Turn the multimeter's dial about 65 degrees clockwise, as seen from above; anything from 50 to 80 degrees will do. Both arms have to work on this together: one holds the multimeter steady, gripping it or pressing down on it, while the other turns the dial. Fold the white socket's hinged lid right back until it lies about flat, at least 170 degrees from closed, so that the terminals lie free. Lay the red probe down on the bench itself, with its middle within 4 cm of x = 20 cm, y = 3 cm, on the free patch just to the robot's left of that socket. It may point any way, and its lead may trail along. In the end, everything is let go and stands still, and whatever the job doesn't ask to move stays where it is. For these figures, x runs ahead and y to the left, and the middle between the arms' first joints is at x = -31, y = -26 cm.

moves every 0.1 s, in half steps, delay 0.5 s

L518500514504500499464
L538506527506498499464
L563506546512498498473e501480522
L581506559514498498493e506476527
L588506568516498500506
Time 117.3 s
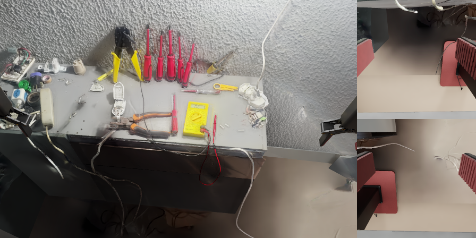C558 R612694348500600503599500485087e631662297 L385694358499600499599501486082e354666325

L595506573518496497500
L604506576520498497500
L603506574520498497500
L603506574518498497500
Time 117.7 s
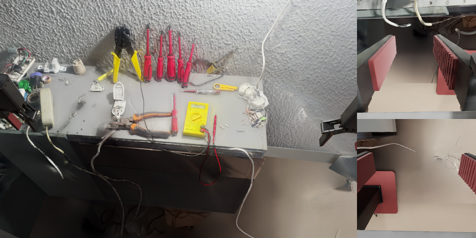C558 R612694348500600503599500485087e631662297 L395694367500600507599501488047e357664328

L603508574518498497500
L603508574520496497500
L604510576520496497500
L587522571512500500500
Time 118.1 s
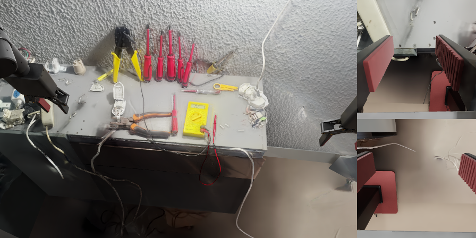C558 R612694348500600503599500485087e631662297 L418694385501597523600501492049e368660335

L570532567506500501500
L550536554
L536534539
L519520518
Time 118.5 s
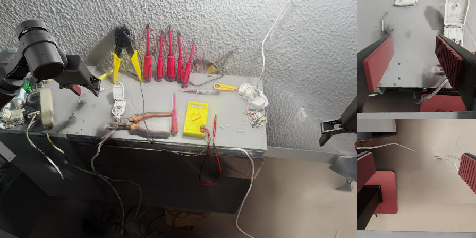C558 R612694348500600503599500486087e631662297 L438695402502593536600500494049e379658339

L508510503
L504508497
L501508496
L501506496
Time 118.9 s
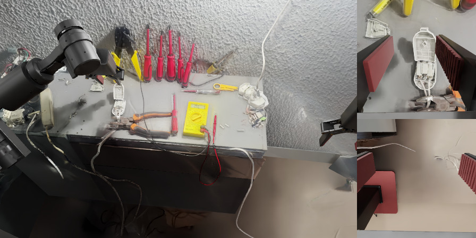C558 R612694348500600503599500486087e631662297 L447700412502593538600500495049e386656341

L502506498
L502504498
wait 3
L502512502500500500460
L505522503500500500460
L505528503500500500463
L505526503500500500483
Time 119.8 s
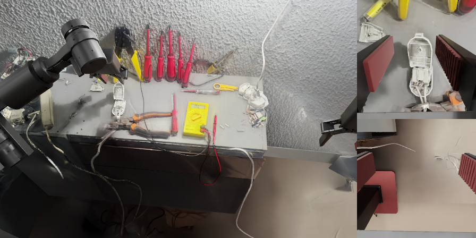C558 R612694348500600503599500486087e631662297 L448701413502593538600500495049e387655341

L505526505
L505524509
L506524511
L505524509
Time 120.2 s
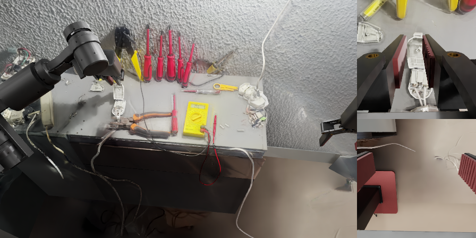C558 R612694348500600503599500486087e631662297 L449704413502592538600500495000e387656341

L505524507
L505524505
L504520501
L504516499
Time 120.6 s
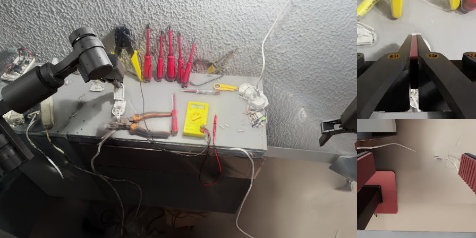C558 R612694348500600503599500486087e631662297 L450709415502592538600500495000e387657340

L504514499
L502514500
L500508498
hold
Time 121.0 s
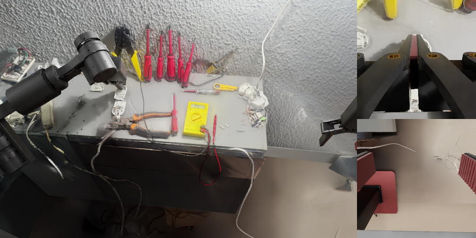C558 R612694348500600503599500486087e631662297 L451714416502592538600500495000e388658339

hold
hold
R479500509500506500460 L499478496
R458502516500512500460 L499456492
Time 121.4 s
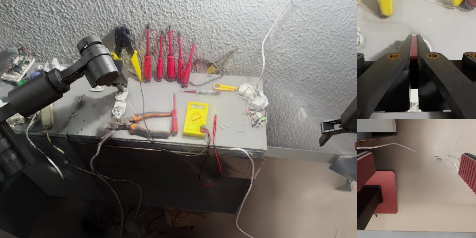C558 R612694348500600503599500486087e631662297 L452716416502592538600500495000e388659338

R429502528500520500460 L502430484
R412502535500526500477e447488538 L507410477
R393500541500528502500e435484543 L532420451510512497519
R387500544498528502500 L554438428520522495519
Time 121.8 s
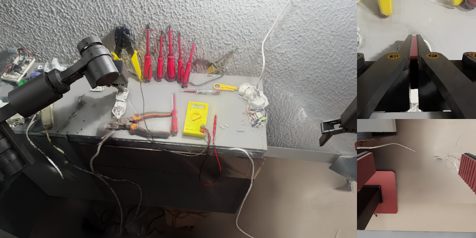C558 R611695348500600502599500483078e629662298 L451715416501593538600501495000e388658339

R383502547498530500500 L569466414522524495518
R379502547500532500500 L579478404523526495500
R383500545500530502500 L588492411524528497500
R381500545500530502500 L599498415525528494500
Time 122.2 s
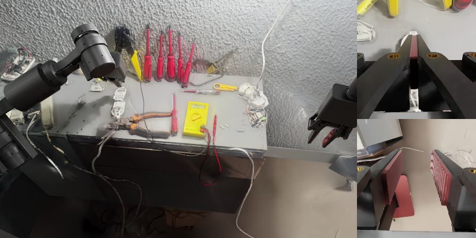C558 R594695354501600502593500464033e618661304 L454699411504591541600499492001e390657340

R381502545500532500500 L607510430523524493500
R381502543498532500500 L611518442521520493500
R379500543498532502500 L616524449521520491500
R379500543500530502500 L619526453521522491500
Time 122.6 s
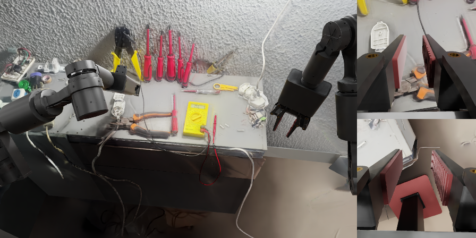C558 R568696365500600501580500440033e596657312 L472693390517582555596500472018e391663334

R383506543500530500500 L602540465517516494500
R386512540498532500500 L588552478514512496500
R407534531498516500500 L556552494506508499500
R423550525 L529550504
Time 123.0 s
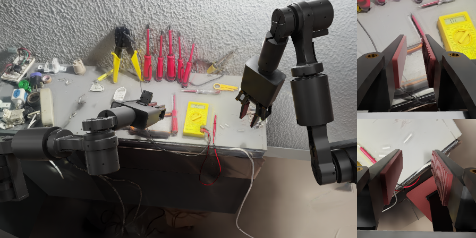C558 R544697375500600501562500421033e576648315 L496697379531570564591499457018e396668328

R444550518 L511528507
R460538514 L502508502
R479518507
R494504499
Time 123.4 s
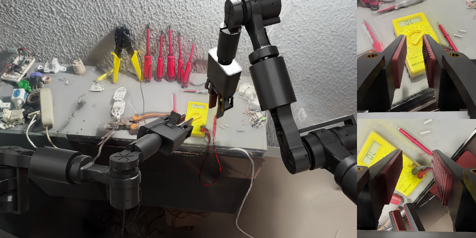C558 R523702383500600501548501412033e561637317 L512706375538564566587500450018e400670324

hold
hold
hold
hold
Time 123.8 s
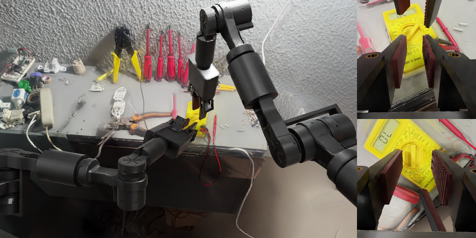C558 R517709385500600500548500412033e556632317 L512709376537565567587500451018e400671323

R498512502500500500486 L500510502
R496524503500500500486 L500522502
R496526501500500500490 L499524504
R496524501 L498522502
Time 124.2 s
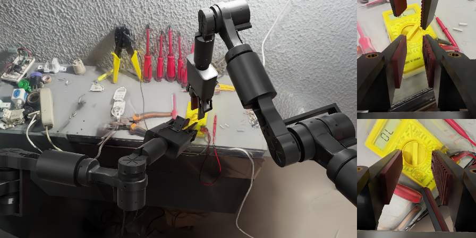C558 R516709385500600500548500412033e555631317 L512709376537565567587500451018e400671323

R498520500 L500516502
R500518500 L500514500
R500510500 L498508500
Le499494508
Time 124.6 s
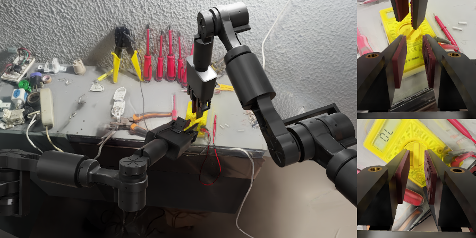C558 R516711386500600501548501412017e555631317 L513712376538565566587500451018e400671323

Le499494508
hold
hold
hold
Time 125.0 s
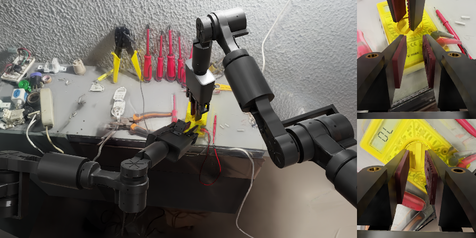C558 R516715386500600501548501412018e555632316 L513714377538564567587500451018e399671323

hold
hold
hold
L500502500
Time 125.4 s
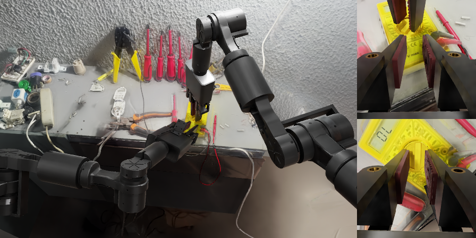C558 R516715386500600501548501412018e555632316 L513714377538564567587500451018e399671323

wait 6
R500506500
R502512500 L500502500
R502508500500502500489
R502502500500502500489
R500500500500500500493
hold
R500500500500508500500
R500500500500516500500
R498500500500528500506e505494503
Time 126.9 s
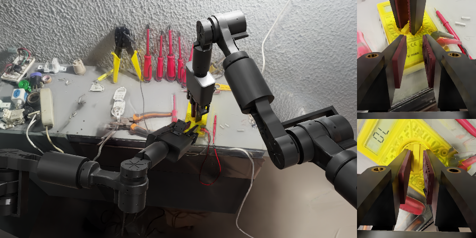C558 R516716386500600501547501412007e555632316 L513714377538564567587500451018e399671323

R498500500500540500500e505494503
R500500500500550500500 L500502500
R500500500500558500500
R498500498500560500500
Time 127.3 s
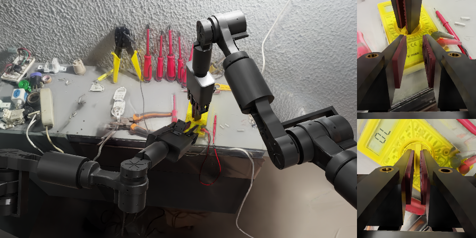C558 R516716386500600501542501409007e555632316 L513714377538564567587500451018e399671323

R498500498500558500500
R498500498500556500500
R498500498500556502500
R498500498500550502500
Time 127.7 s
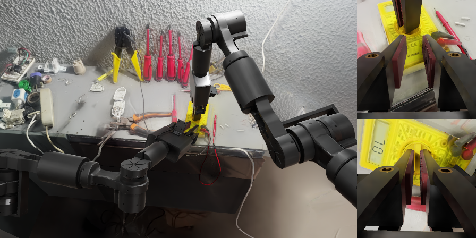C558 R516716386500600501504501400007e555632316 L513714377538564567587500451018e399671323

R498502500498542500500e503492504
R498500500498530500500e505488507
R500498500500518500500
R500500498500510500500
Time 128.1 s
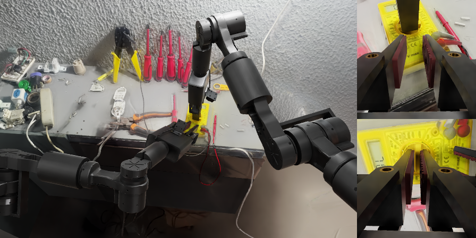C558 R516716387500600501460501408007e554632316 L513714377538564567587500450018e399671323

hold
hold
L500502500
R498500500500500500514
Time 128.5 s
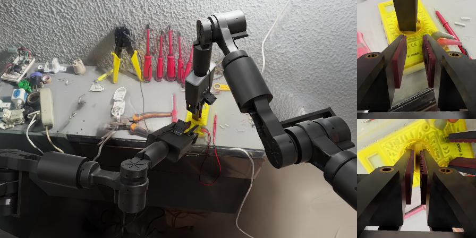C558 R516716387500600501439501421007e554632316 L513714377538564567587500450018e399671323

R498500500500500500514
R500496500500500500511
R500494500
R502474500
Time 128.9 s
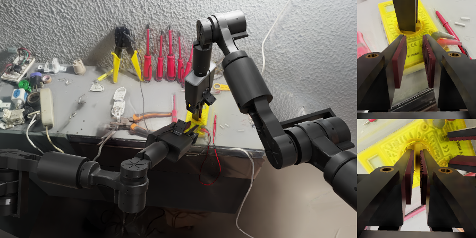C558 R516716387500600501438501421007e554632316 L513714377538564567587500451018e399671323

R504452499
R516428498500500500540 L502484498494494503500
R527412492500500500540 L502466498490488503500
R568436478502500500540 L514452500485482506500e578458523
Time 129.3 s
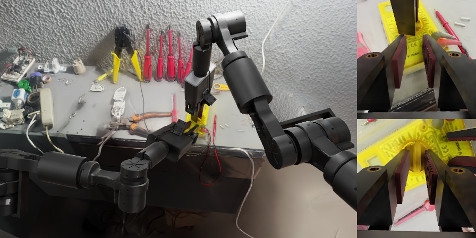C558 R516716386500600500438500422018e554632316 L513714377538564567587500450018e400671323

R602466463502500500538 L527444504481478509500e601438528
R623492453500502500526 L548458511477478505500
R623496454500502500515e589578489 L559486514472476504500
R625498454e591566487 L569508517470476504500
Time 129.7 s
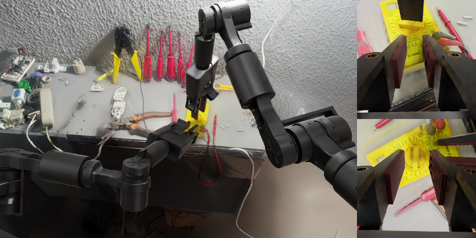C558 R518703384500600500438500421048e557635316 L512713376533568566589500455018e405668324

R625498456 L575514518472476502500e611392497
R623498454 L563512515478480501500e592396493
R625496454 L549502519484486502500
R617496457 L527500508492492501500
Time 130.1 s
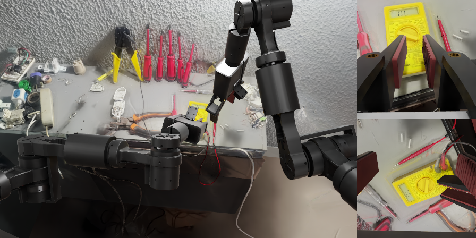C558 R540697376499600500438500421085e569647314 L518708379518580557596499471018e424656327

R612496460 L511494505
R586498468 L502496502e499482510
R563498477 Le496480515
R535498489 L499496504
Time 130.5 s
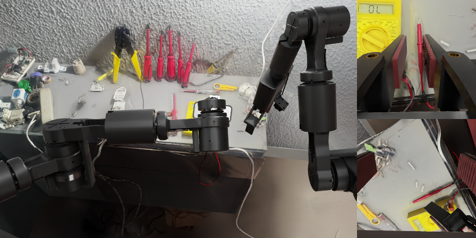C558 R568696365500600500439500421085e588659311 L532711382510590543599496486018e442639325

R512500498 L501496504
hold
hold
hold
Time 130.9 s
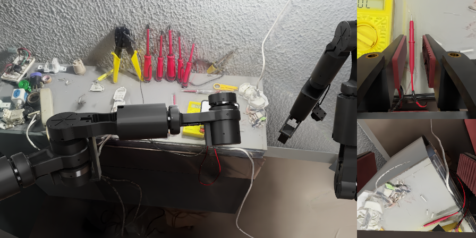C558 R584696359500600500438500421085e599663308 L532712382509590543599496487018e446634325

hold
hold
hold
L496516501
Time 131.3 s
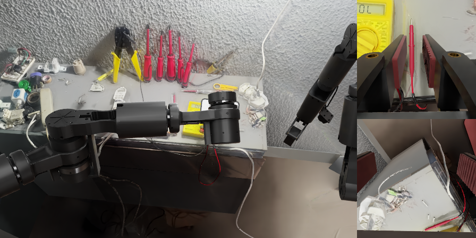C558 R585696359500600500438500422085e600663308 L533711382509590543599497487018e446633325

L494530501
L496536501
L498538500
L496530501e502494500
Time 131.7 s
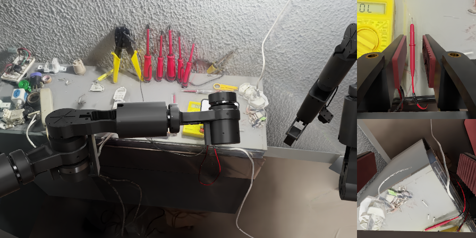C558 R585696359500600500438500422085e600663308 L533711382509590543599496487018e446634325

L498520498e503488504
L496510503
hold
hold
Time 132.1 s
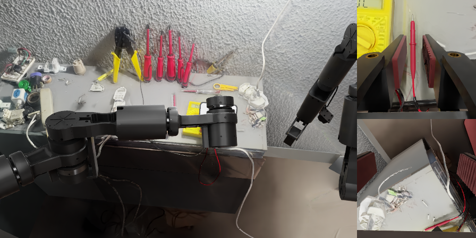C558 R585696359500600500438500422085e600663308 L532718382509590543599496487018e445635325

hold
hold
L500504500
L500506500
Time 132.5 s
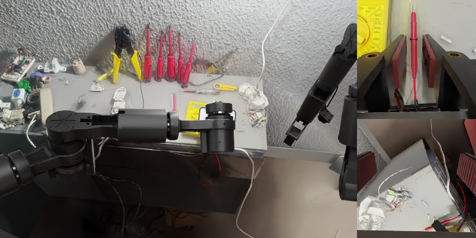C558 R585696359500600500438500422085e600663308 L532720382509590543599496487018e445635325

L500506500
L500504500e505484503
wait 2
L500500498
L499498496
hold
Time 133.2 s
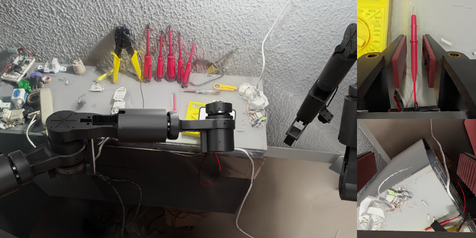C558 R585696359500600500438500422085e600663308 L532720383509589544599497487019e445634325

hold
L500500500500500500487
L500500500500500500487
L500500500500500500493
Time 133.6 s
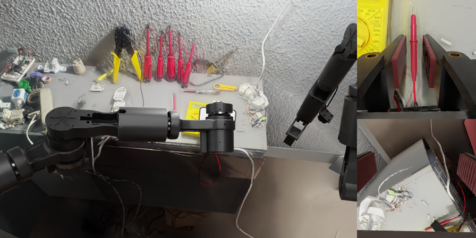C558 R585696359500600500438500422085e600663308 L532720382509589544599496487019e445633326

hold
hold
hold
hold
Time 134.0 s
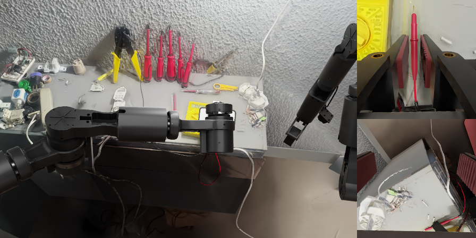C558 R585696359500600500438500422085e600663308 L532720382509589544599496487007e445633326

hold
L500484500
L500470500
L499458496e495466521
L499450492e493460525
L497452492
L499460490
L499480494
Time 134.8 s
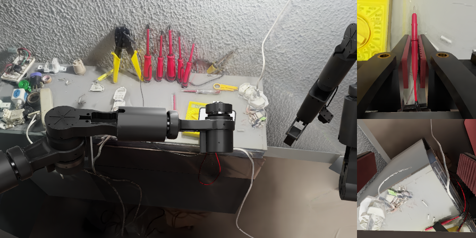C558 R585696359500600500438500422085e600663308 L532718382509590543599496487007e444631327

L500492500
hold
hold
hold
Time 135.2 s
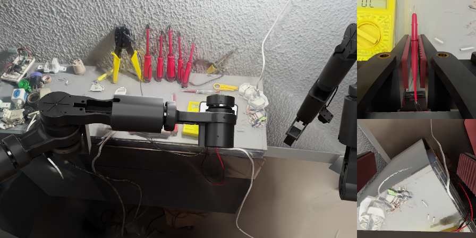C558 R585696359500600500438500422085e600663308 L532709379509590544599496487007e443626331

hold
hold
hold
L486492484
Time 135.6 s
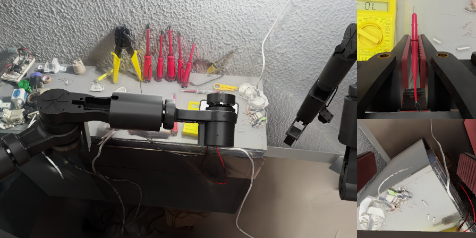C558 R585696359500600500438500422085e600663308 L532708380509589544599496487007e443625331

L472484470
L453472454
L436466444
L413468456500498500500
L397474470500494502500
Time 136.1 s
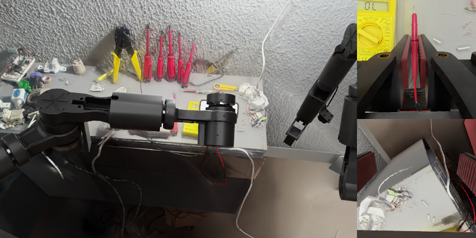C558 R585696359500600500438500422085e600663308 L530707377509590543599496487007e440625334

L380486493500488502500
L376496509498484502500
L372500520498482502500
L375500519500484502500
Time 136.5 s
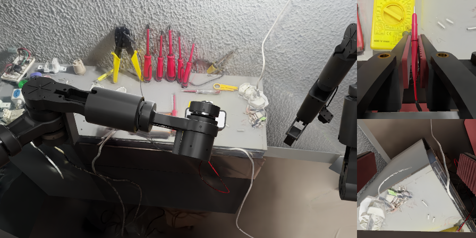C558 R585696359500600500438500422085e600663308 L515701367508590544599496489007e428627342

L372502520500484502500
L370502520500484502500
L372502520500482502500e406530503
L372502520498482502500e405532497
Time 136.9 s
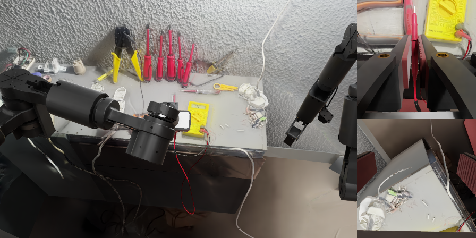C558 R585696359500600500438500422085e600663308 L493699368503590544600497499007e413629348

L380510525498482502500
L387514532500482502500
L407522541500486502500
L426530547500488502500e433520483
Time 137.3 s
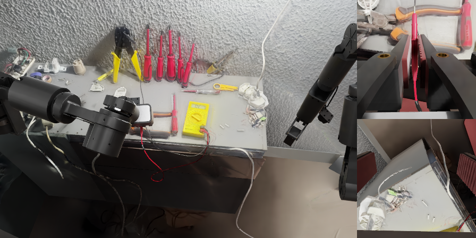C558 R585696359500600500438500422085e600663308 L464699372496590544599499512007e392633351

L437538553500488500500e445522481
L447544554498488500500
L461542542500492500500
L475540526
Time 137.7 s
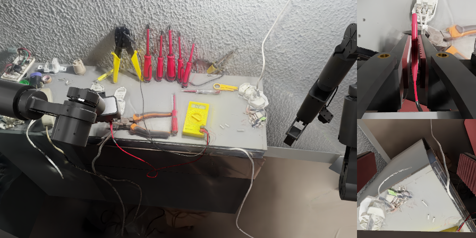C558 R585696359500600500438500422085e600663308 L443703379490590543597500523007e375637350

L487540510
L494540503e500524488
L498532500e505522489
L500524498
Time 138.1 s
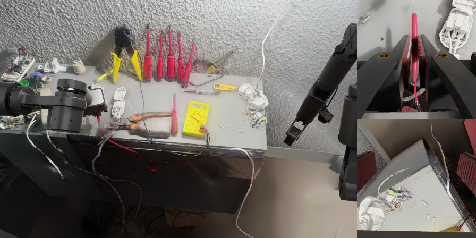C558 R585696359500600500438500422085e600663308 L435710388488590542596499529007e367640347

L500512500
hold
hold
hold
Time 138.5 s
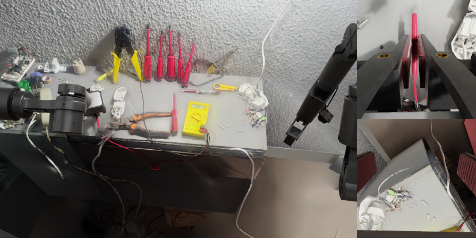C558 R585696359500600500438500422085e600663308 L433718389487590542596500529007e365642345

L500502500
L500504500
L500504500
L500506498
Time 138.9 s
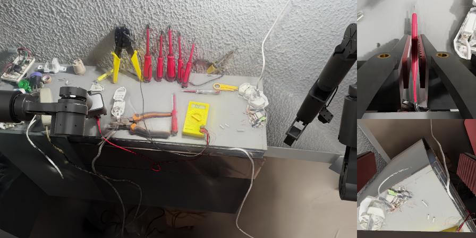C558 R585696359500600500438500422085e600663308 L433719390488590542596499529007e364643345

L500506500
L500506500
L500506500
L500506500
L500504500
L500504498
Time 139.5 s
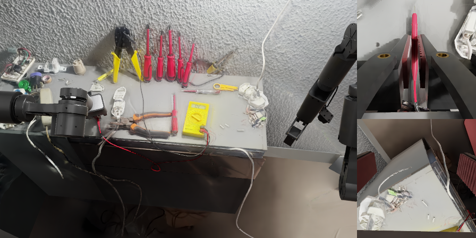C558 R585696359500600500438500422085e600663308 L433720390488590542596500529008e364644344

L500506498
L500500500
L500500500
hold
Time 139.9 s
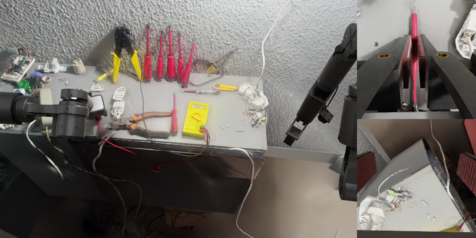C558 R585696359500600500438500422085e600663308 L433720390488590542596499529008e364644344

hold
L500500500500500500524
L500498500500500500523
L500496500500500500518
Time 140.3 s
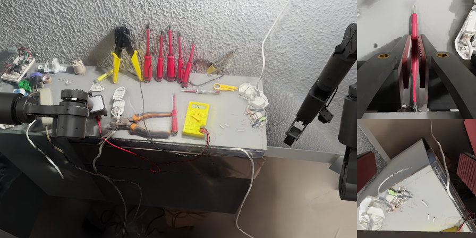C558 R585696359500600500438500422085e600663308 L433720390488590543596499529008e364644344

hold
L500476500
L500456500
L491436495500500500540
L480428489500500500540
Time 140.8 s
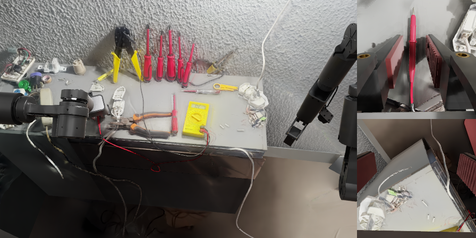C558 R585696359500600500438500422085e600663308 L433720390488590543596499529029e364644344

L456428478502500500540e465492493
L437432466502500500527e447498483
L426442460500500498515
L426444462500500498507
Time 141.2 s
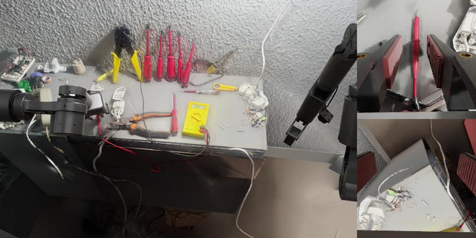C558 R585696359500600500438500422085e600663308 L432714389487590542596500529039e363642345

L437454470
L452464476e530624441
L478484485
L503508481495492495500e520538481
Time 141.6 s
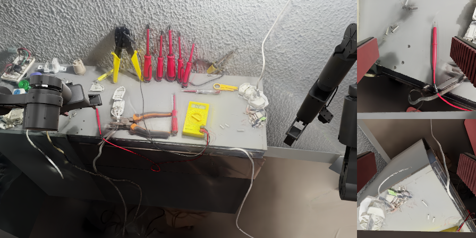C558 R585696359500600500438500422085e600663308 L421699383488590543596499529083e357642343

L504504497e495492505
hold
hold
hold
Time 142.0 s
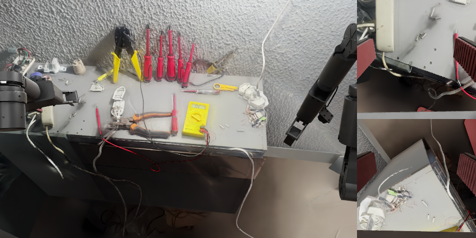C558 R585696359500600500438500422085e600663308 L410693377487590542596500529084e354650337

hold
hold
hold
hold
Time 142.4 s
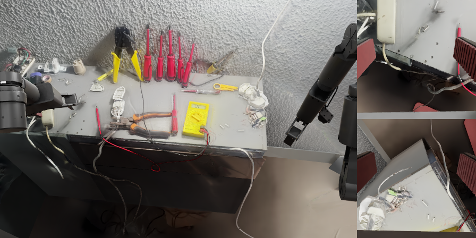C558 R585696359500600500438500422085e600663308 L411692377487590542596500529084e356654335

hold
hold
hold
hold
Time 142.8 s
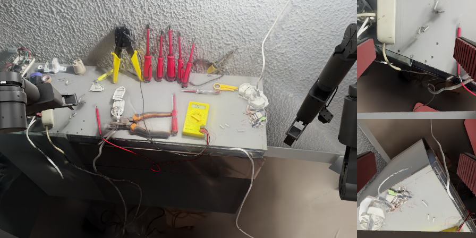C558 R585696359500600500438500422085e600663308 L411692377487590542596500529084e356654335

hold
hold
hold
hold
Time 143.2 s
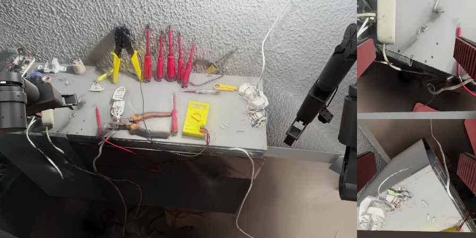C558 R585696359500600500438500422085e600663308 L411692377487590542596500529084e356654335

done
